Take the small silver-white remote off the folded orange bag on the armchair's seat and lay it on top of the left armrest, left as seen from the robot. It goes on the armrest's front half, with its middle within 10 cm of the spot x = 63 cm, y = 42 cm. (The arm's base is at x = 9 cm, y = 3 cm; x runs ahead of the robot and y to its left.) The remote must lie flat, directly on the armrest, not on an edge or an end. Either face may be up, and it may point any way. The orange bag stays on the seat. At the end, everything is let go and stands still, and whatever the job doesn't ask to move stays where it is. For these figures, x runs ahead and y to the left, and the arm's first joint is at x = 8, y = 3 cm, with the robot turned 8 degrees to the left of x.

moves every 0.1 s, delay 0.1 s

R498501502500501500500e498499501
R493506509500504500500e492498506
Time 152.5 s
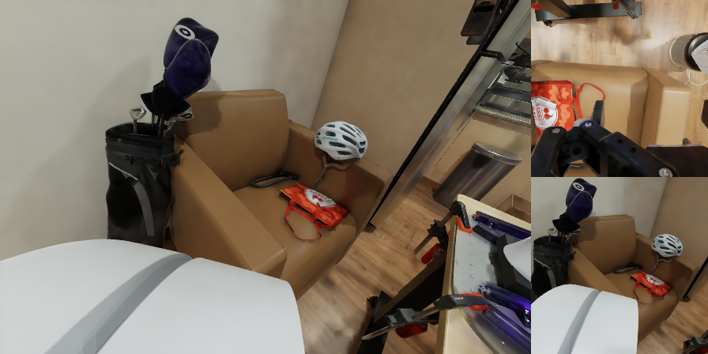C536 R565496332508599489428498431088e669417292

R485513520500510500500e482496513
R475523535500517500500e470494522
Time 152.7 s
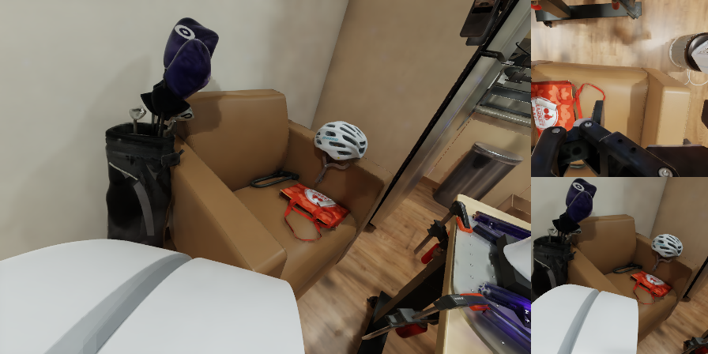C536 R565496333508599488427498431088e668417293

R467534551500523500500e457493532
R461545565501529499500e445494542
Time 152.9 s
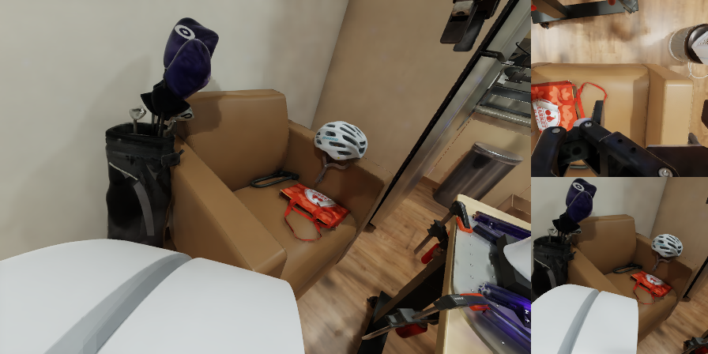C536 R562500337506599488422497437088e665416295

R458556577501534498500e435497552
R458568587501538497500e428503561
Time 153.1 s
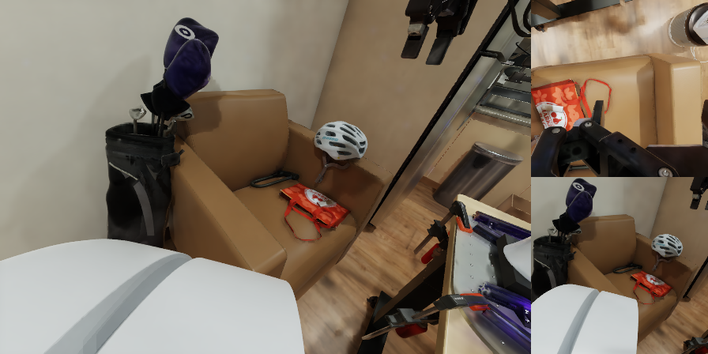C536 R558506345504599487414497449088e659415300

R461581594501542496500e424511569
R468594600502545496500e422521575
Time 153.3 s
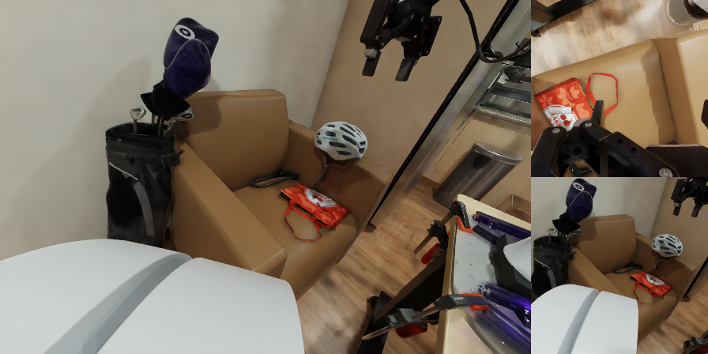C536 R551519361502599487404498471088e647416310

R477571574501533496500e442519557
R484579574502534496500e444528560
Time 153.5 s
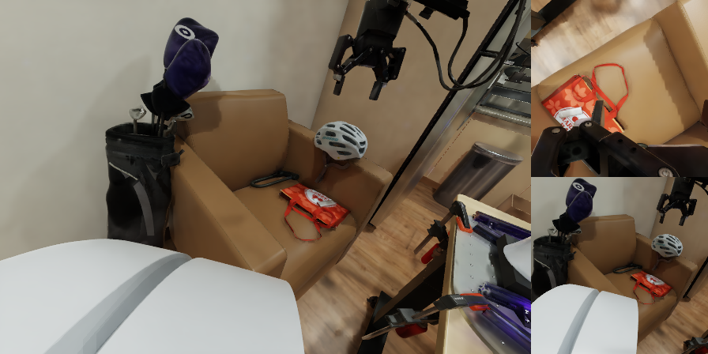C536 R550530371501599487401500487088e640417317

R491589578503537496500e447537564
R501607587505543495500e446548571
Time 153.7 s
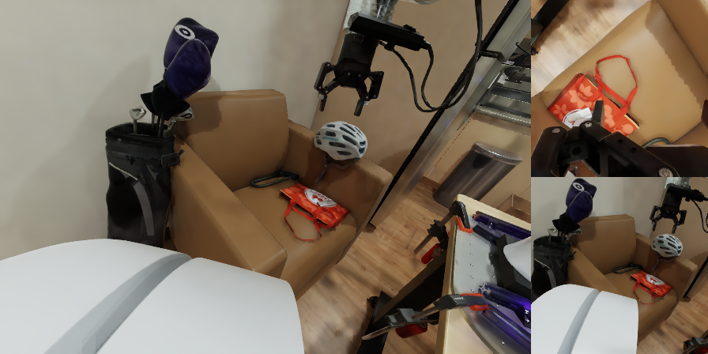C536 R548541381501599487400502504088e632421326

R503585566503532496500e459540556
R512596566503534496500e461550559
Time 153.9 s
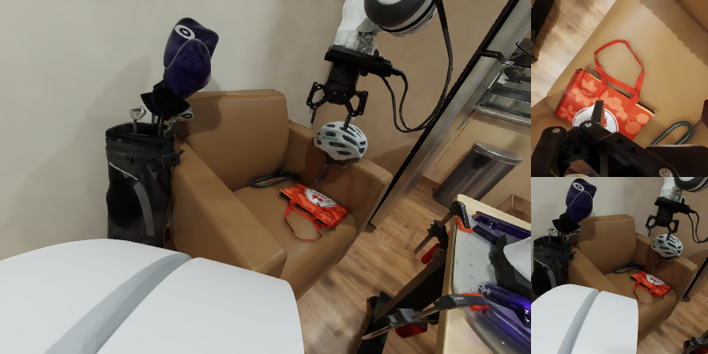C536 R550556392501599489403504524088e626426334

R520603565505536496500e465558560
R533615567507541495500e468568562
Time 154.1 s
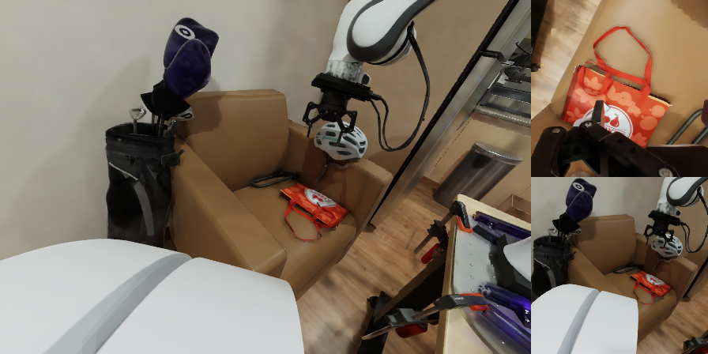C536 R553570400501599489408505539088e620433343

R527589550505530496500e477555548
R533593544505529496500e480561547
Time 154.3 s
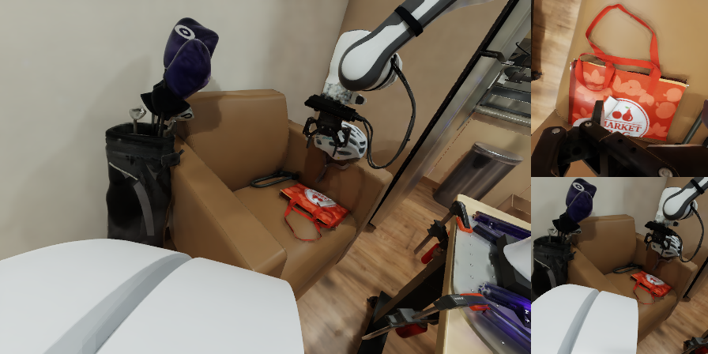C536 R561590410503600492420507559088e615443352

R537592539505529496500e485564543
R545597537506531496500e488569542
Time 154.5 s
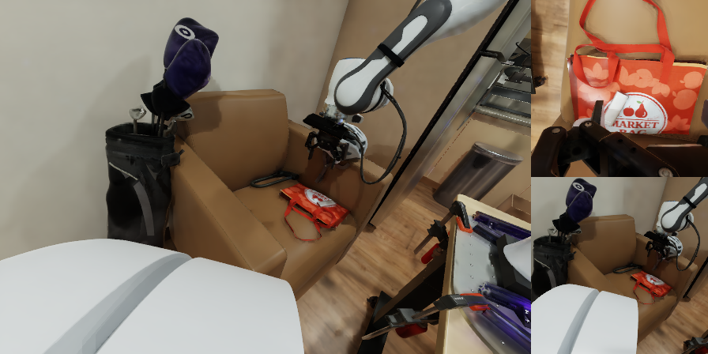C536 R565599414504600493426508567088e613449357

R550599532506530496500e492572540
R549592525506527497500e496569535
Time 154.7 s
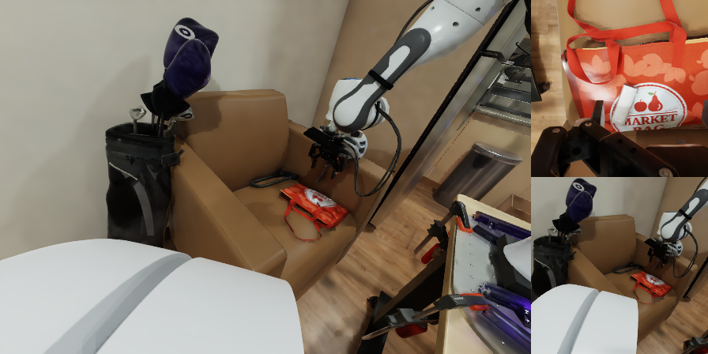C536 R575616419506600495441508580088e611461364

R542578519506523498500e499561528
R531559514505518499500e501548520
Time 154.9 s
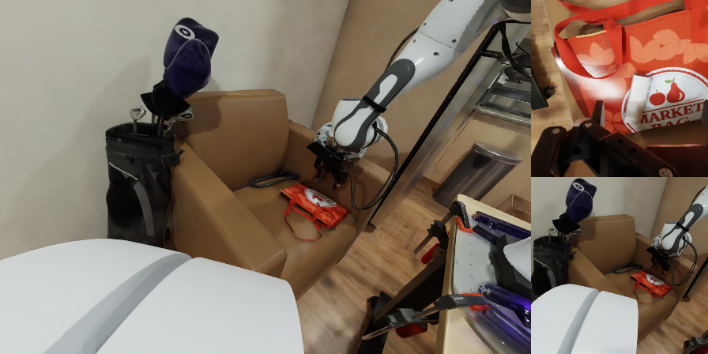C536 R581627420507600496449507585088e611468368

R518537512504512499500e501533513
R506518511503507500500e501518507
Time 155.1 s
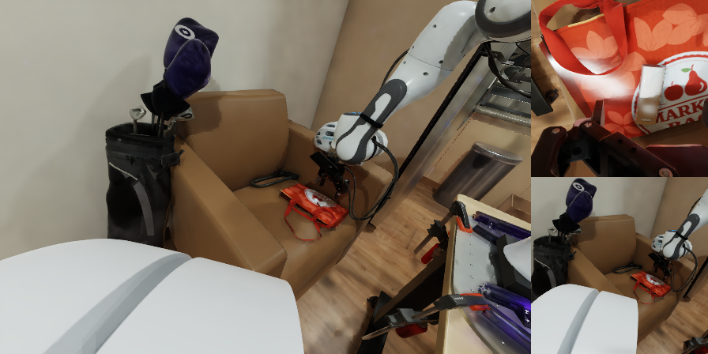C536 R587636421508600497456506590088e611475371

R498506510503504500500
R496500510503502501500
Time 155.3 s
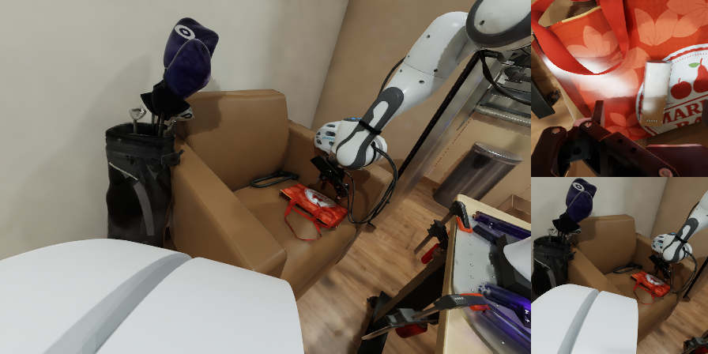C536 R589639421509600497459506591088e611478372

R496499508
R498499506
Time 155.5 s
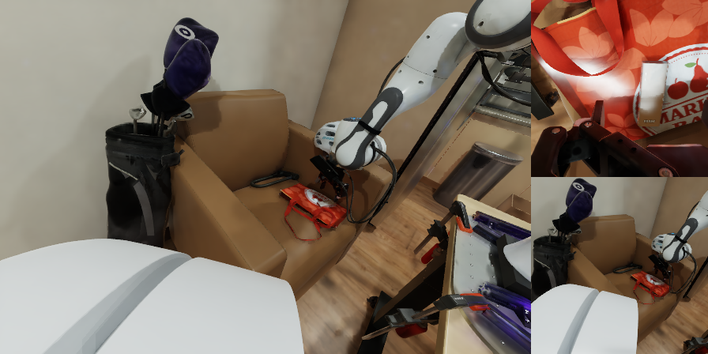C536 R588639422508600498460505591088e611478372

R498500505
R499500504
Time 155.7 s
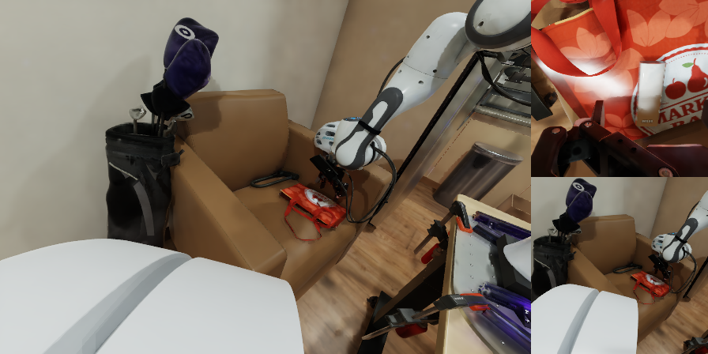C536 R588639422508600498460505592088e611478372

R500500503
R500501502
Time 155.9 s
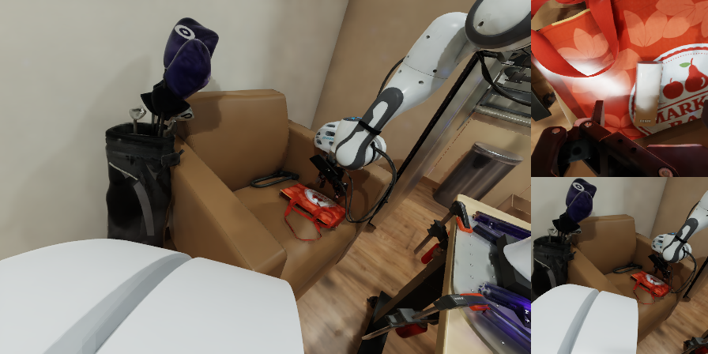C536 R587639423508600499460504592088e611478372

R501501502
hold
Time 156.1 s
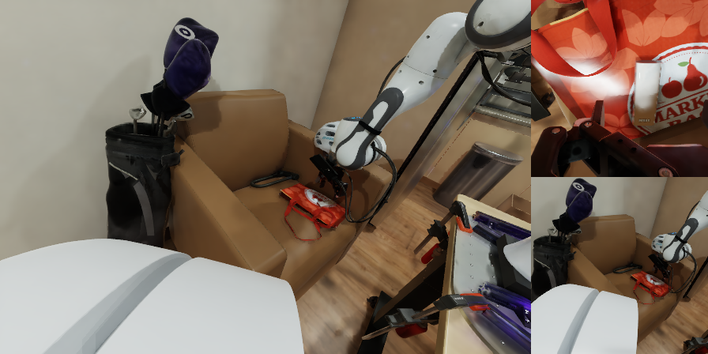C536 R587639423508600499460504592088e611478372

hold
hold
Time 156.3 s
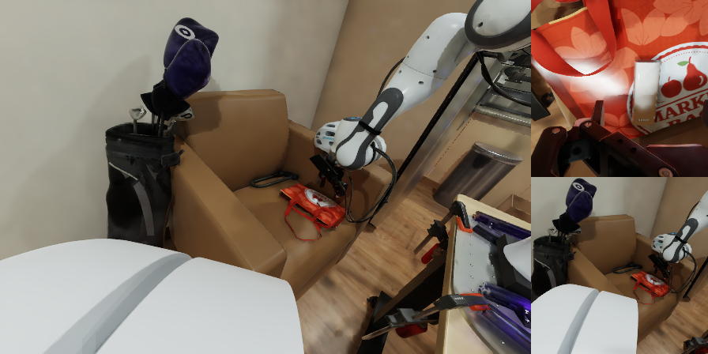C536 R588639423508600500460503592088e611478372

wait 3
R503510502500501500470
R507520505500501500470
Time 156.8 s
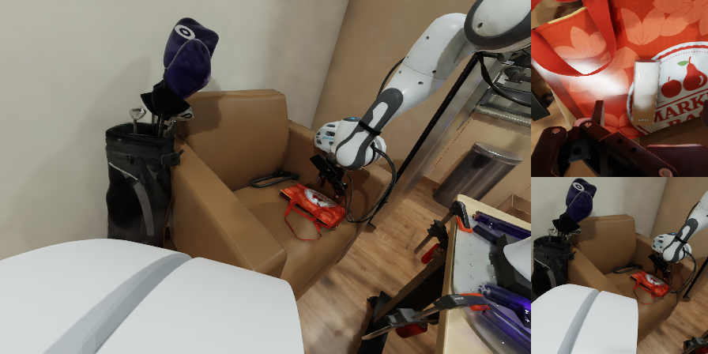C536 R588639423508600500460503592088e611479372

R510528506500501500462
R510533507500501500472
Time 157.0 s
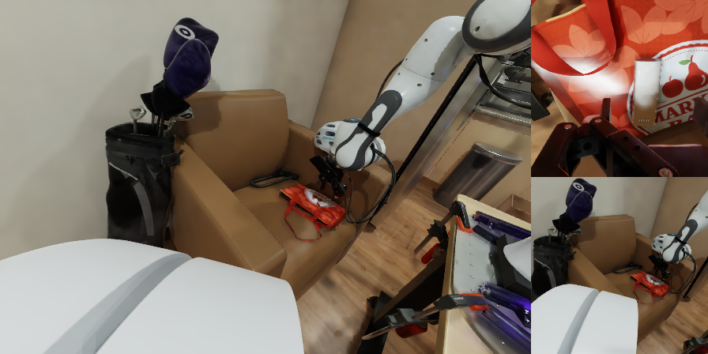C536 R589641424508600500461504592072e611480372

R508532507500501500482
R504529506500500501491
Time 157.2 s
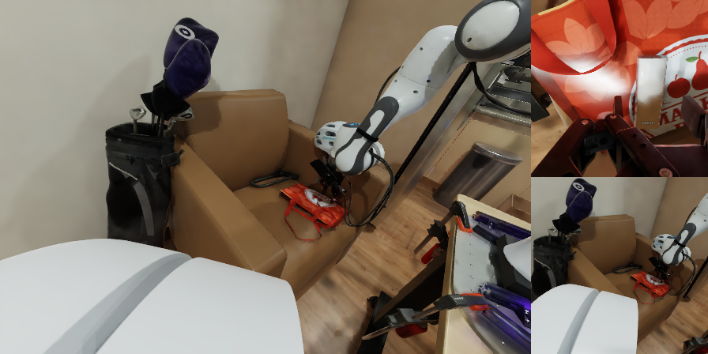C536 R591646424509600499462504592053e611484373

R501522505
R499517504
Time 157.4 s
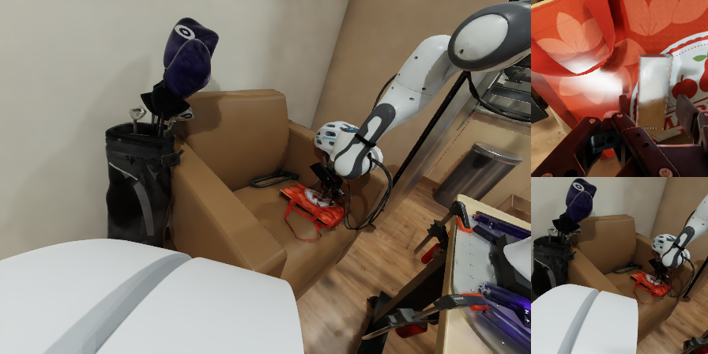C536 R592650425509600499462504592048e612488374

R498511503
R498508502
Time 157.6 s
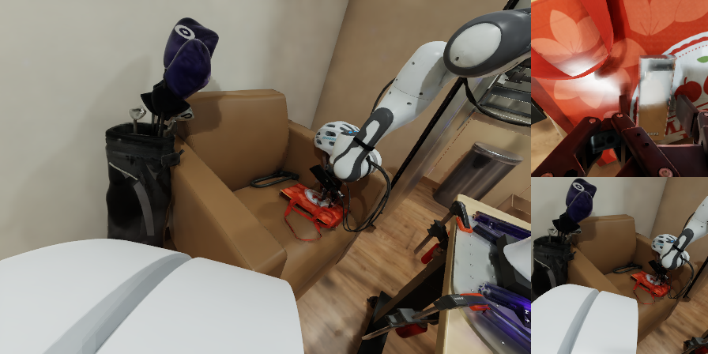C536 R592652425509600500462504592048e612491375

R498505502
R498504501
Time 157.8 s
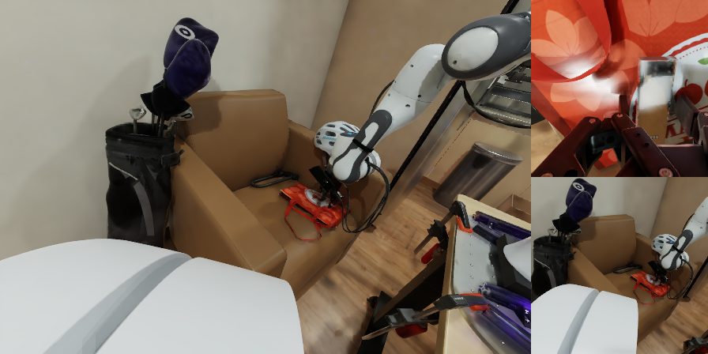C536 R592654425509600500462503592048e612492375

R498502501499500501460
R499501501499500501460
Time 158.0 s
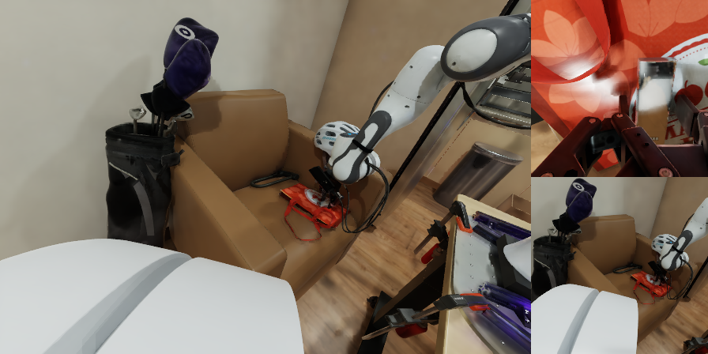C536 R592654425509600500462503592047e612492375

R499501501499500501460
R498502502500500501465
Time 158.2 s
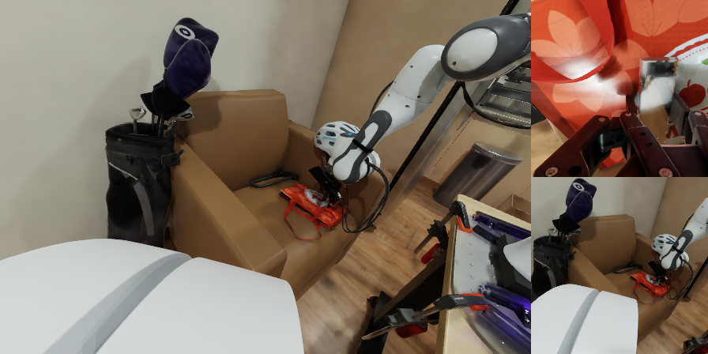C536 R592654425509600499462504592033e612492375

R498503502500500501470
R498503502500500501471
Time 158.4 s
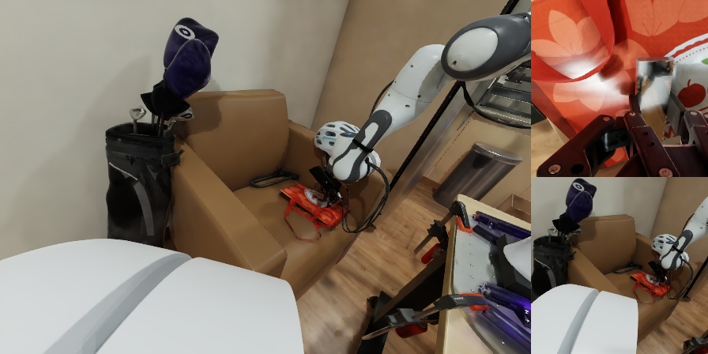C536 R592654425509600499462504592030e612492375

R498503502500500501471
R498503502
R498503502
R498503501
R498503501
R496493501
R495482500
R488469494
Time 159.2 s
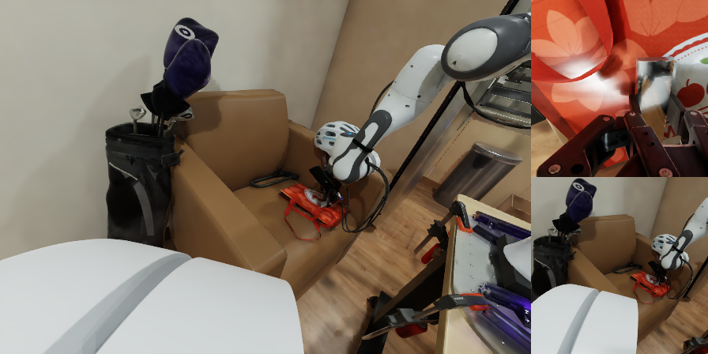C536 R592654425509600500462504593030e612492375

R481457488
R477452479
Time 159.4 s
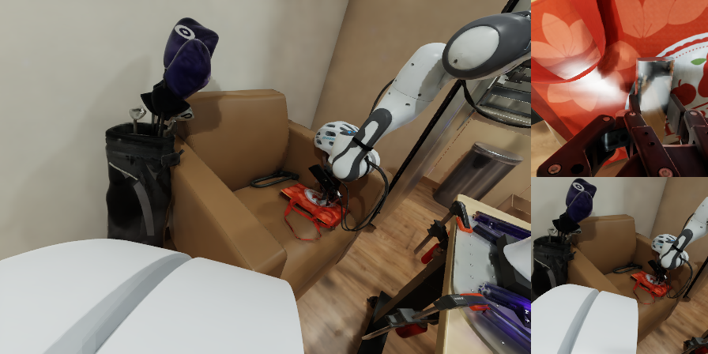C536 R589651427507600501462502592030e612490374

R477450471
R486460471498500498490
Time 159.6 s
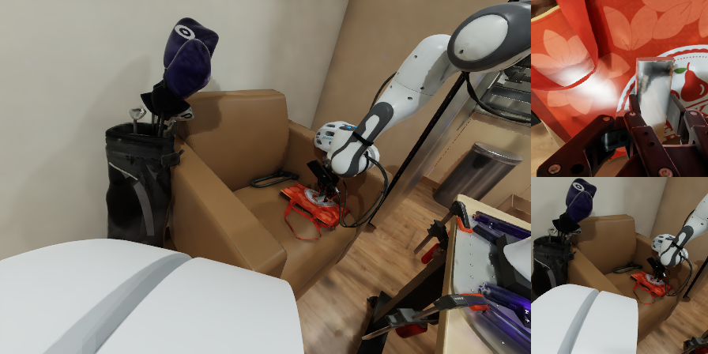C536 R584645426506600502461501592030e610485373

R496471474497500497490
R505481479497501497490
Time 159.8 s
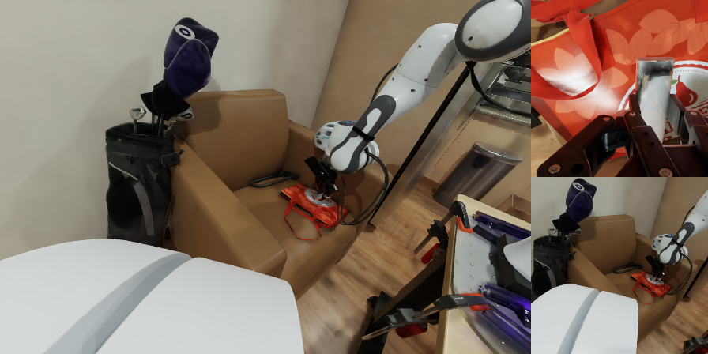C536 R581642424505600502460500592030e609482371

R510486484497502497490
R510488486497502497490
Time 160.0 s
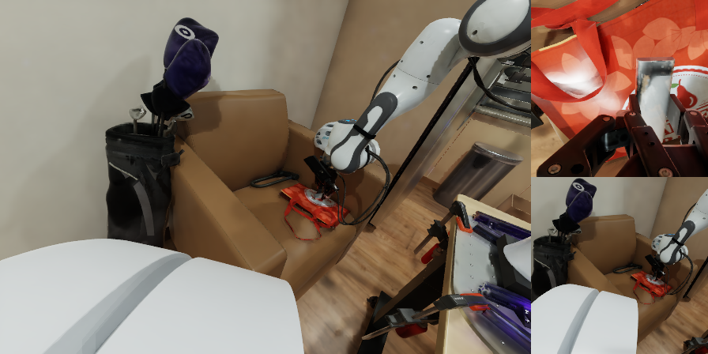C536 R581641423506600502460501592030e609481371

R509488488497502498490
R507488489497501498490
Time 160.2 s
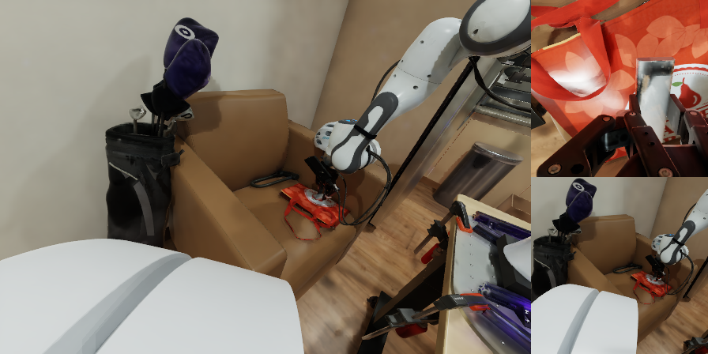C536 R582641422506600501461501592030e609480371

R505490491
R502494494
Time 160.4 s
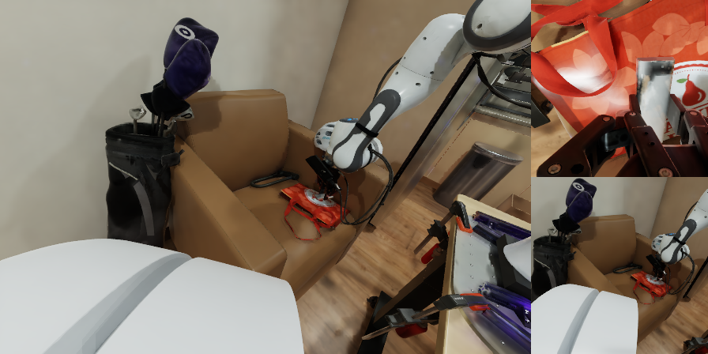C536 R583639421507600500461503592030e609478370

R501498497
hold
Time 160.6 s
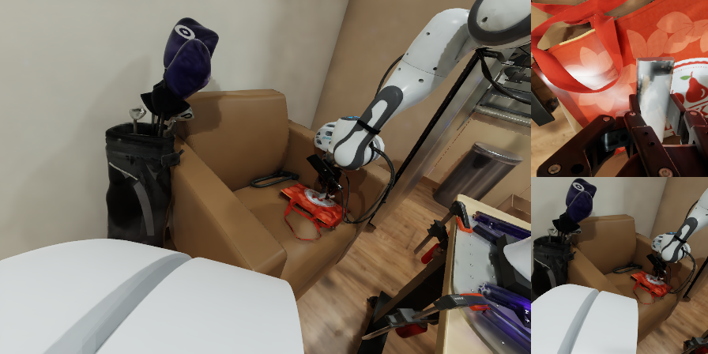C536 R583637420508600499462504592030e609477370

R499503501
R499504502
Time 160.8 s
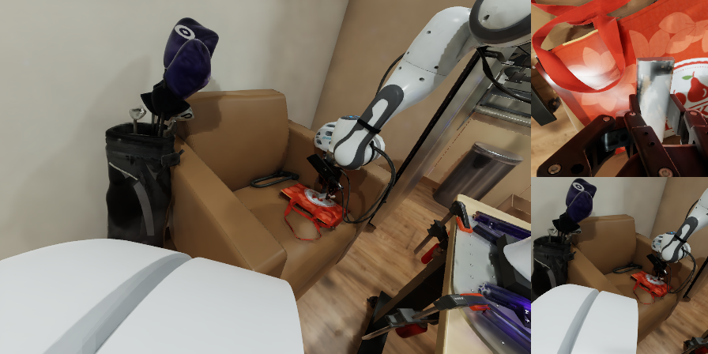C536 R584637419508600498462504592030e609476370

R499503502
R499503503
R499503503
R499503502
R499503502
R498503502
R493490498
R489477494
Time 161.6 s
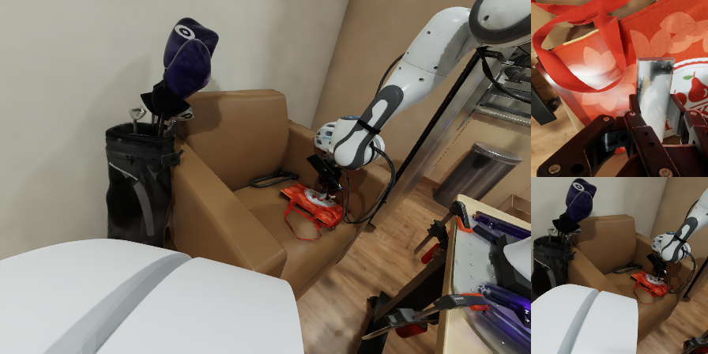C536 R584637419508600499462504592030e609476370

R482461486501492500490
R478448480501484500490
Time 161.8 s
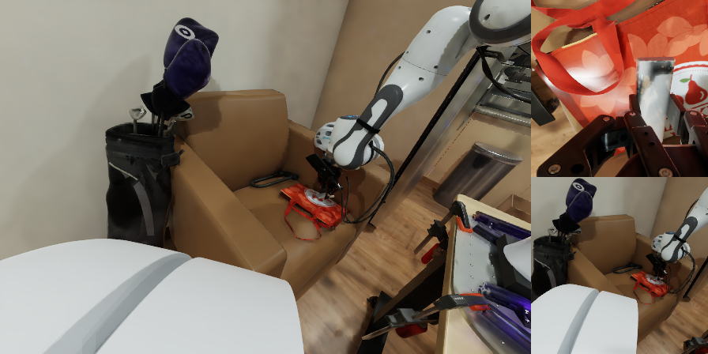C536 R581636419507600499461504592030e608475369

R475439471501478499490
R476436466501474499490
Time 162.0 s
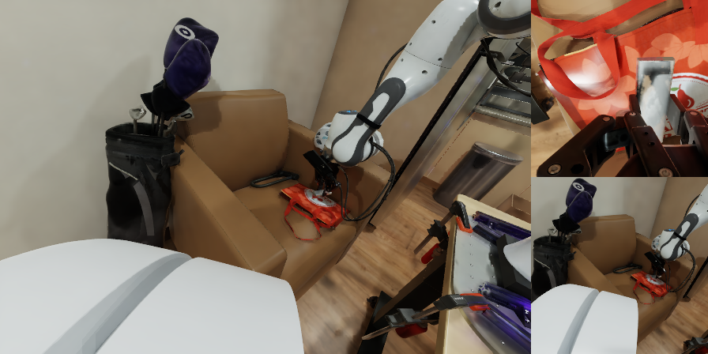C536 R576631418507600501454502589030e607471366

R476438462501472499490
R477441461500471499490
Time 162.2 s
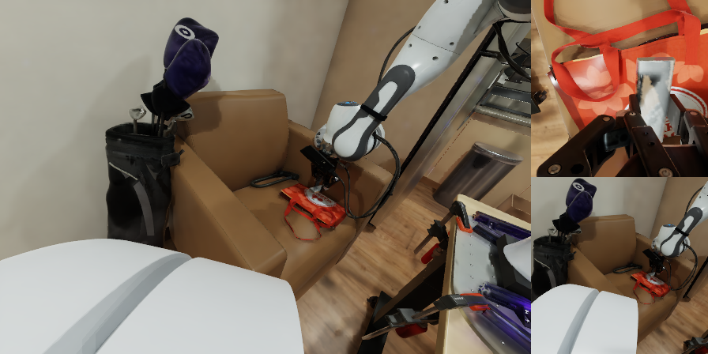C536 R569621413506600503440501580030e606463361

R476445459500471499490
R474448458500471499490
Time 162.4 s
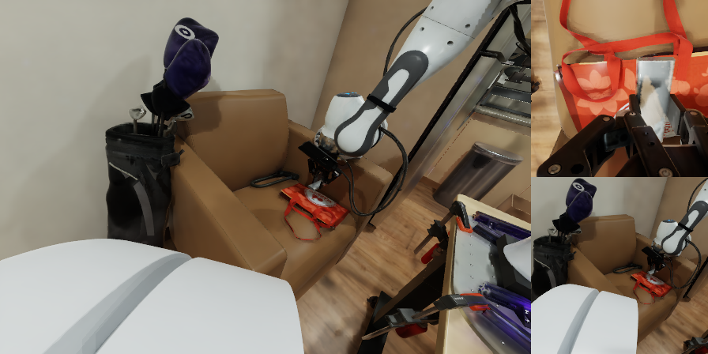C536 R564614408506600504430501571030e605457357

R472452458501471499490
R470454457501471499490
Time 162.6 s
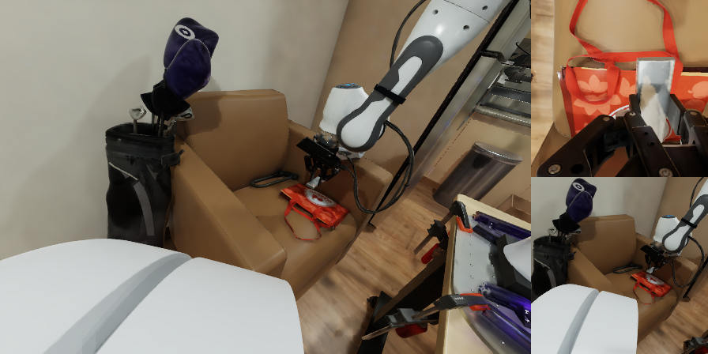C536 R560609404505600505423501563030e605454354

R471459459501473499490
R473463462501474499490
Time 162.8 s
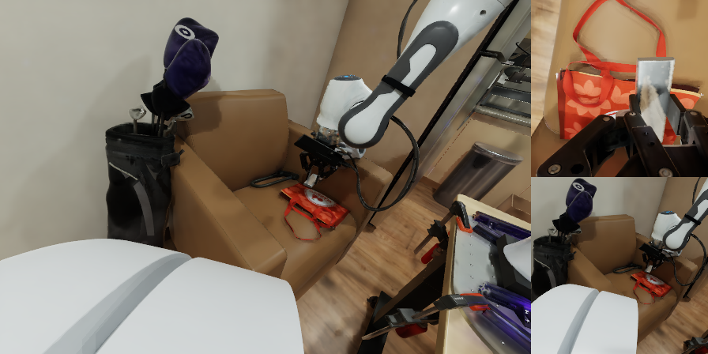C536 R554604398505600507415500552030e605450350

R480470469501478499490
R481473470501479500490
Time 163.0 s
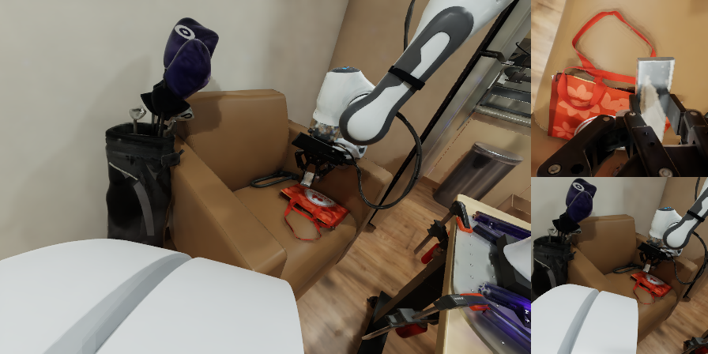C536 R547599392504600508408500539030e605446346

R480474470501479500490
R481476472501480500490
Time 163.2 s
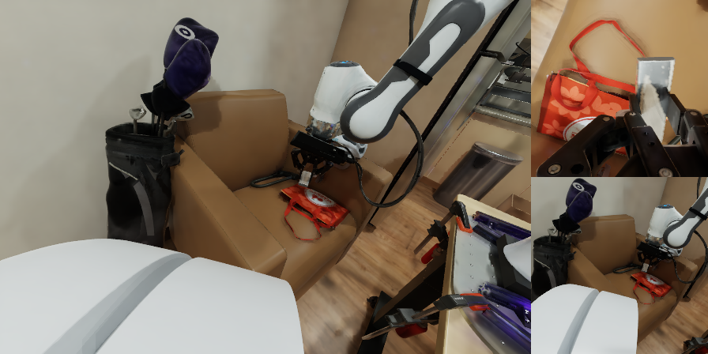C536 R544597389503600508405500532030e605445344

R479476471501480499490
R476477470501479499490
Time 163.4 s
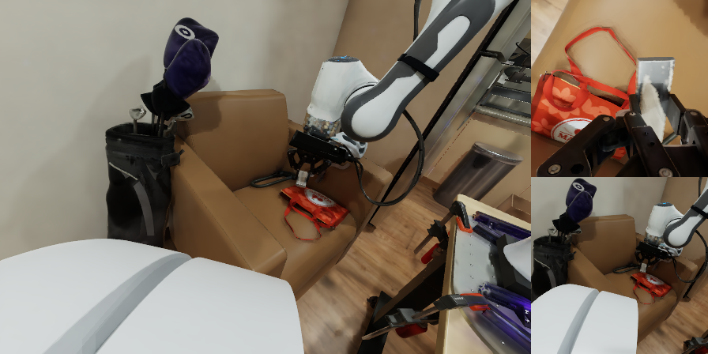C536 R540594385501600509403499523030e606444343

R478479473501480499490
R474480473502480499490
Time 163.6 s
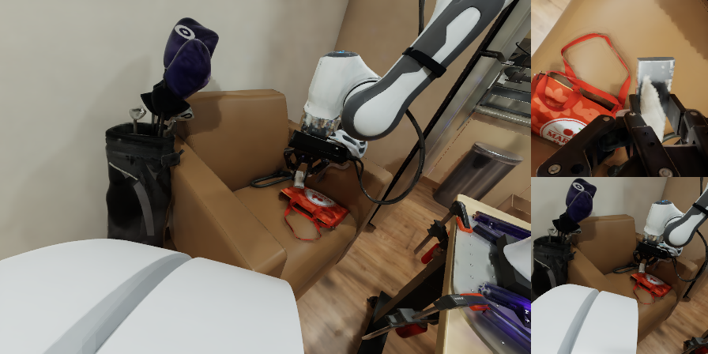C536 R536592380501600509401500513030e606443341

R472481473502479500490
R473483476502480500490
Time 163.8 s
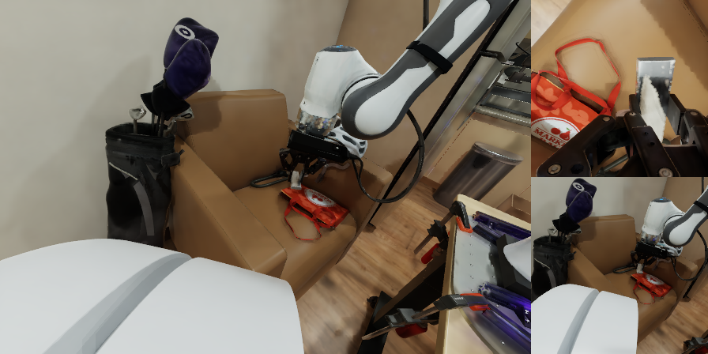C536 R532590376500600509400500504030e605442339

R471484474502480500490
R470485474502479499490
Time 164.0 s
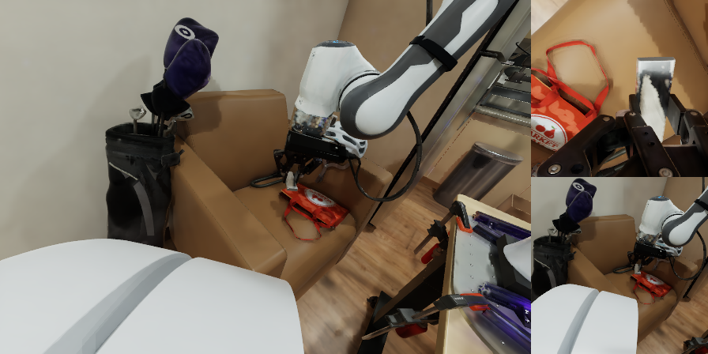C536 R527588372499600509400499494030e604442338

R472487477503480499490
R469490475503480500490
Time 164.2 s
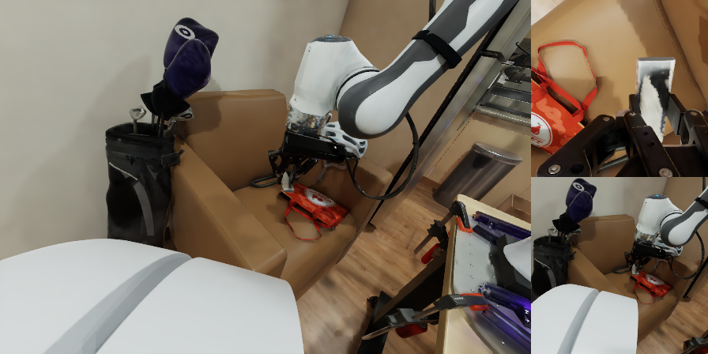C536 R521586366498600510402499482030e604442336

R467494474502479500490
R469498476502480500490
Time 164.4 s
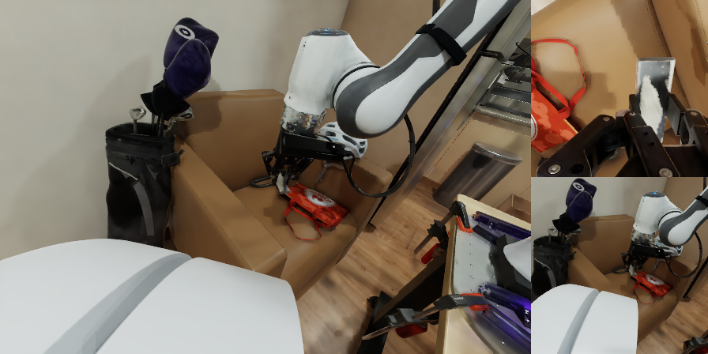C536 R518585363497599510403499476030e603442335

R466503476502480500490
R464507476502479500490
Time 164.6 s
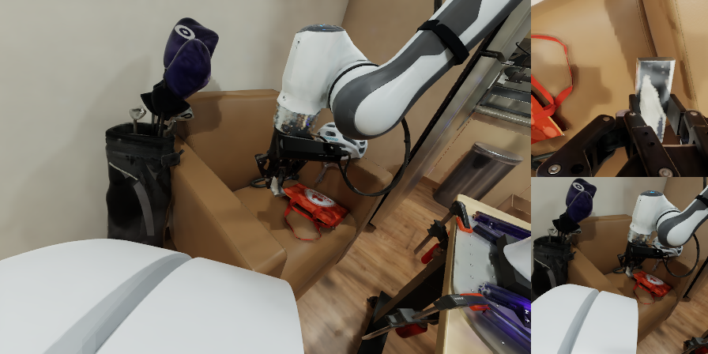C536 R513584358495599510407499464030e601443334

R466508478502480500490
R465513477502480500490
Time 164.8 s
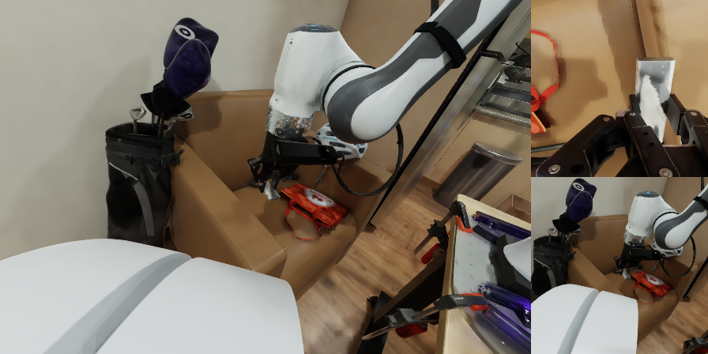C536 R509585355495599510410499457030e599445334

R465518477502479500490
R469517482502482500490
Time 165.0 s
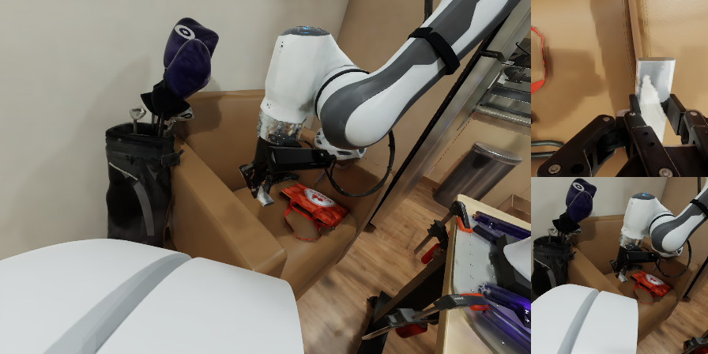C536 R505587351494599510414500449030e597447333

R472523484502486500490
R473527486502490501490
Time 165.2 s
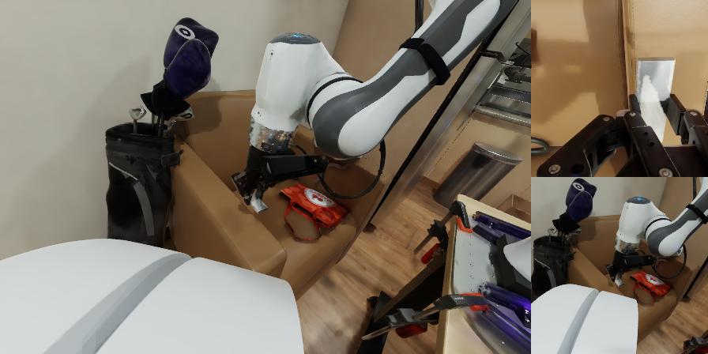C536 R501590347493599510419500442030e594451333

R477529490501494501490
R480530493501496501490
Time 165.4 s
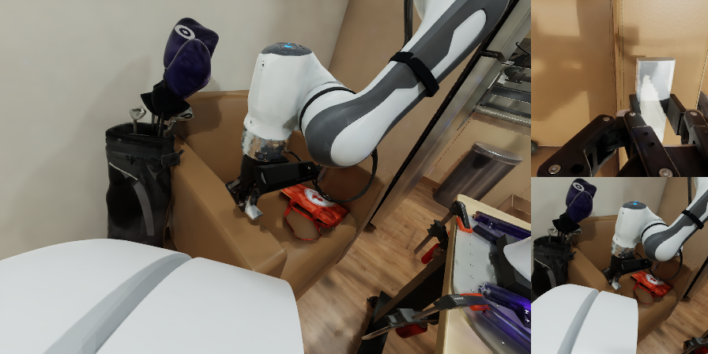C536 R498593344493599509421500439030e592454333

R484525498501497501490
R487519501502498501490
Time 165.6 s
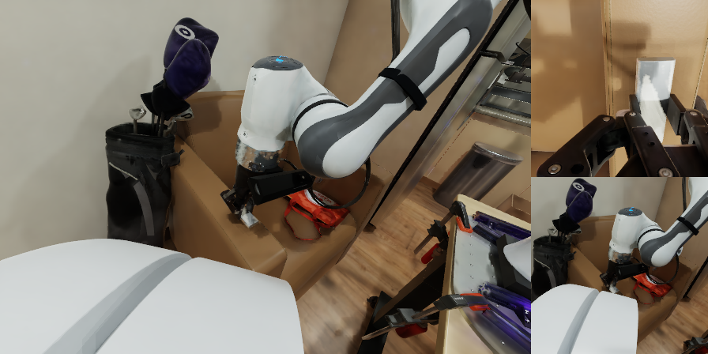C536 R496598342493599509422500438030e589458333

R489512504502498502490
R491506504502499502490
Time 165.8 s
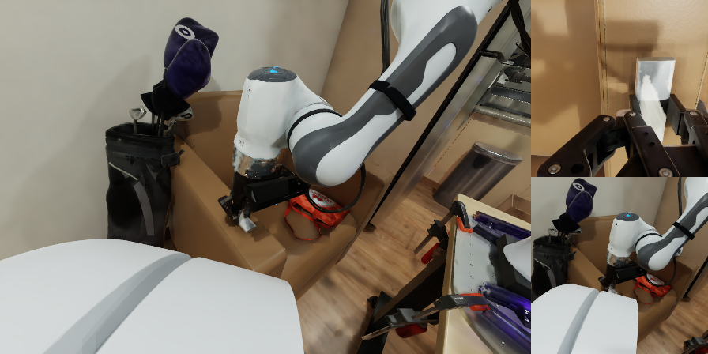C536 R495602342494599509422500437030e588461333

R492502504502499502529
R493501504502499502529
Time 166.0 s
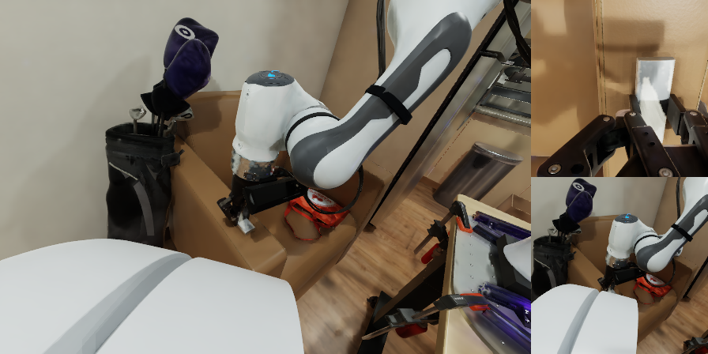C536 R495602342494599509422500437030e587462333

R494500504502499502529
R495500504502499502521
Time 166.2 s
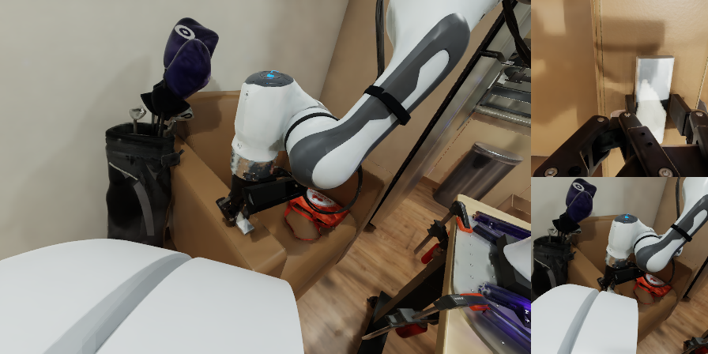C536 R495602342493599509422500437042e587462333

R495500503502499502512
R496500502
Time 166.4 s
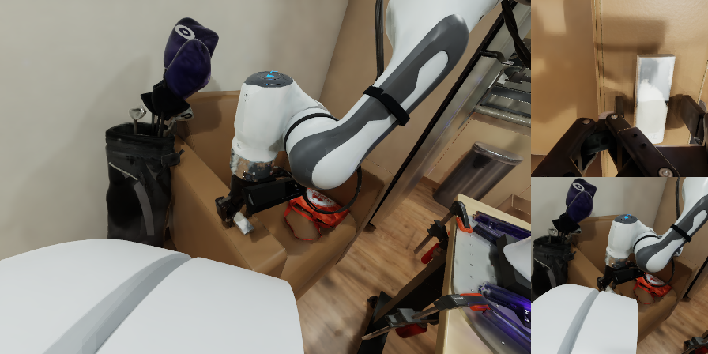C536 R494602343493599510423501436059e587463333

R498488500
R499475497
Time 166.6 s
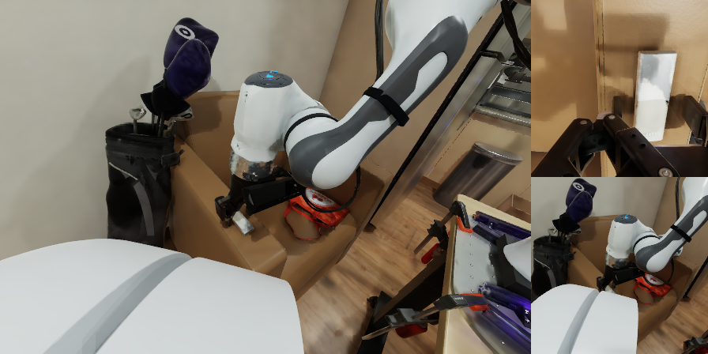C536 R494602343493599510423501436059e587463333

R502455495
R506437492
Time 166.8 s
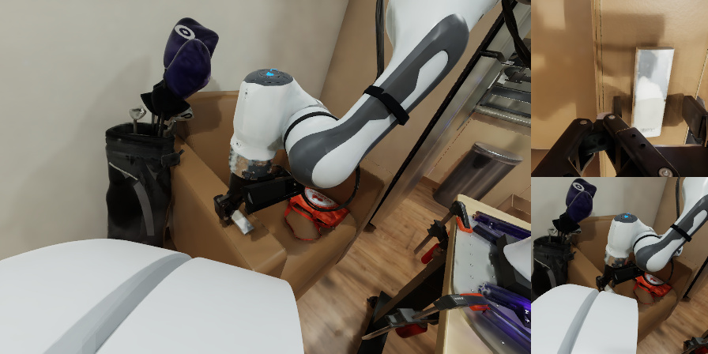C536 R493600343492599511423500436059e587462333

R513430490
R521429490499502498500
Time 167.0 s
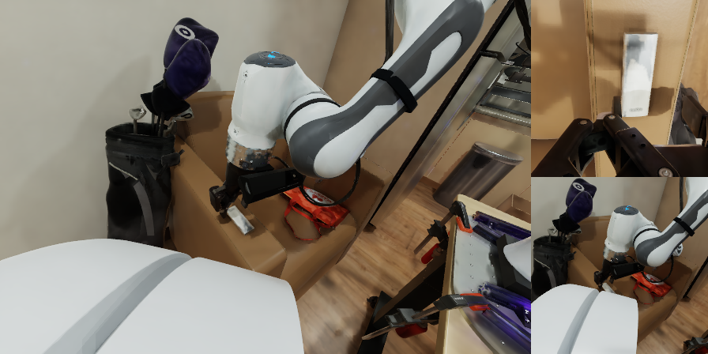C536 R490593343489599511424499435059e589458332

R524448492498502497500
R524469494498501496500
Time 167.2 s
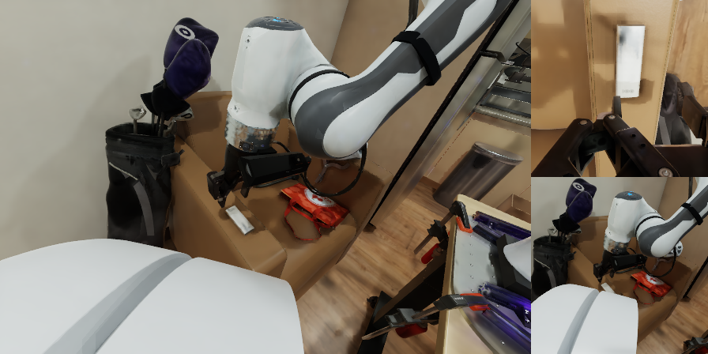C536 R490583342488599512424499436059e592452330

R523486495498501496500
R520496495497501496500
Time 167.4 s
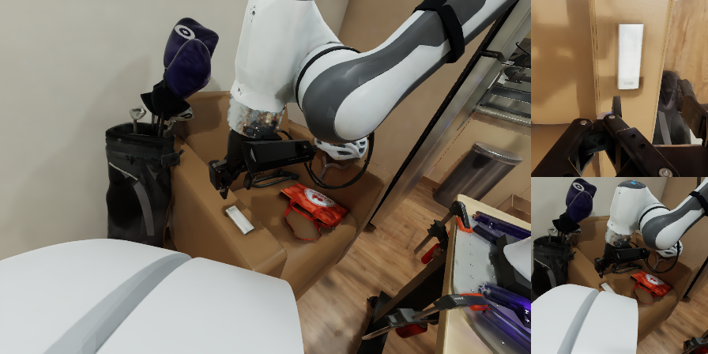C536 R491578341489599513423500436059e595449330

R518498495497501497500
R515497496497501497500
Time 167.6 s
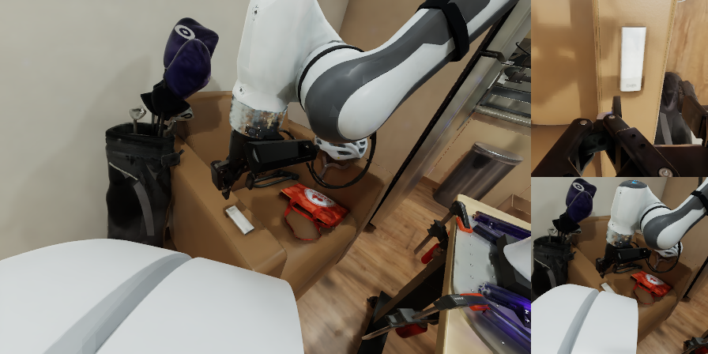C536 R492578341490599513423500436059e595448330

R512495498498500498500
R509494499
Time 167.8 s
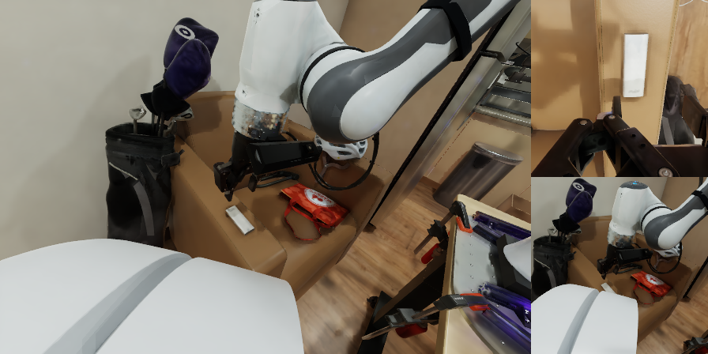C536 R494579341491599511422500437059e596447330

R505495499
R502497499
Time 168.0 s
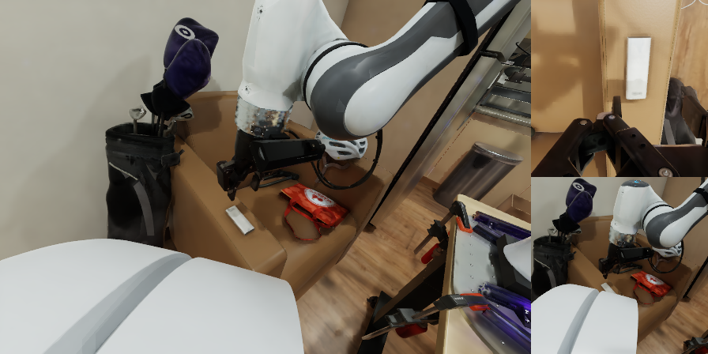C536 R495578341492599511422500437059e597446330

hold
hold
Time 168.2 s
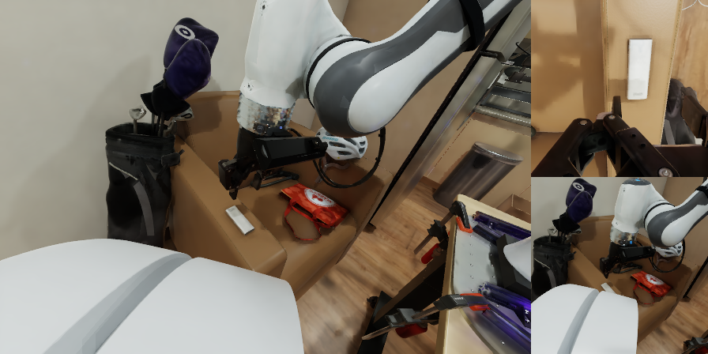C536 R496577340492599511423500437059e597446330

R498502500
R498502501
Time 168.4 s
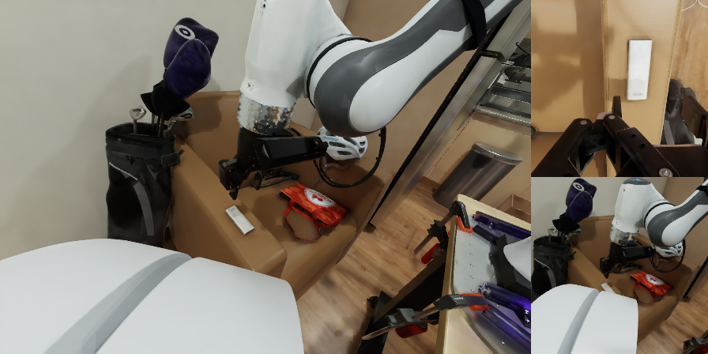C536 R496577340492599511423500436059e597445330

R498502501
R498502501
R498502501
R498502501
R498502501
R498502501
R498502501
R498502501
R498501501
R497501501
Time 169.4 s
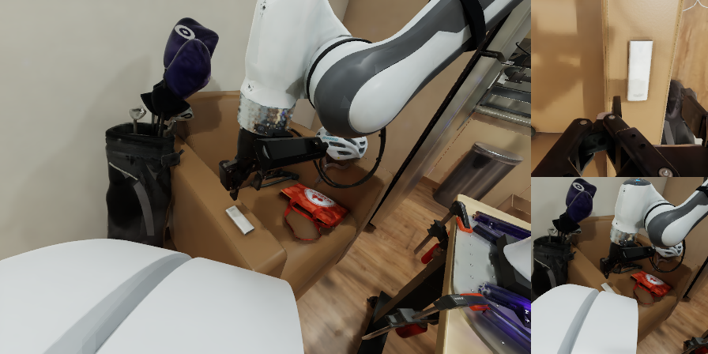C536 R496577340492599510423501436059e597446330

R497500500
R497500500
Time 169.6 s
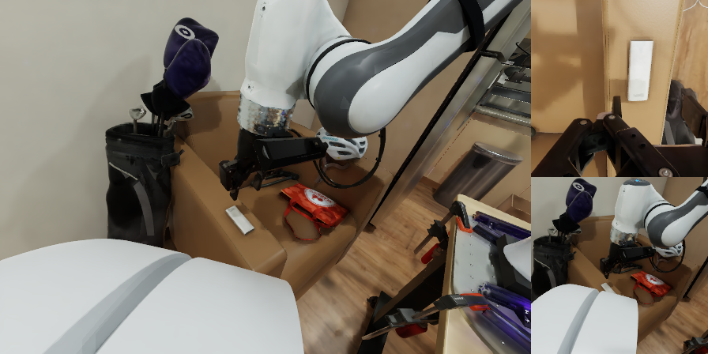C536 R496577340492599510423501436059e597446330

R498500500
hold
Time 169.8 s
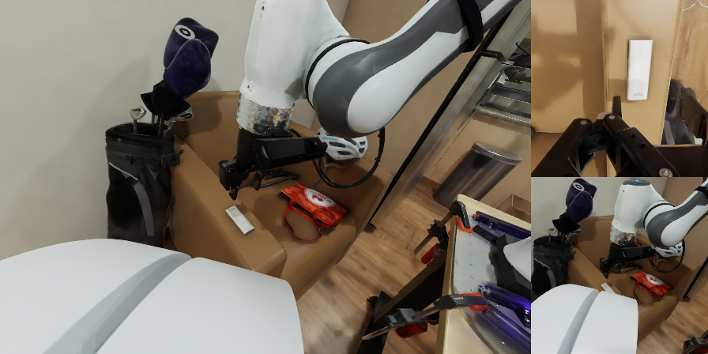C536 R496577340492599510423500436059e597446330

hold
hold
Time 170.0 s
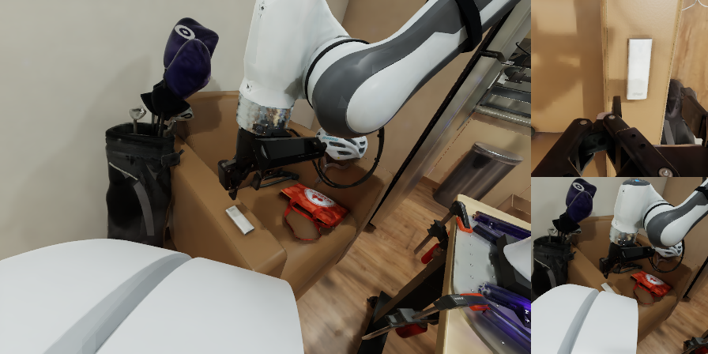C536 R495577340492599510423500436059e597446330

done
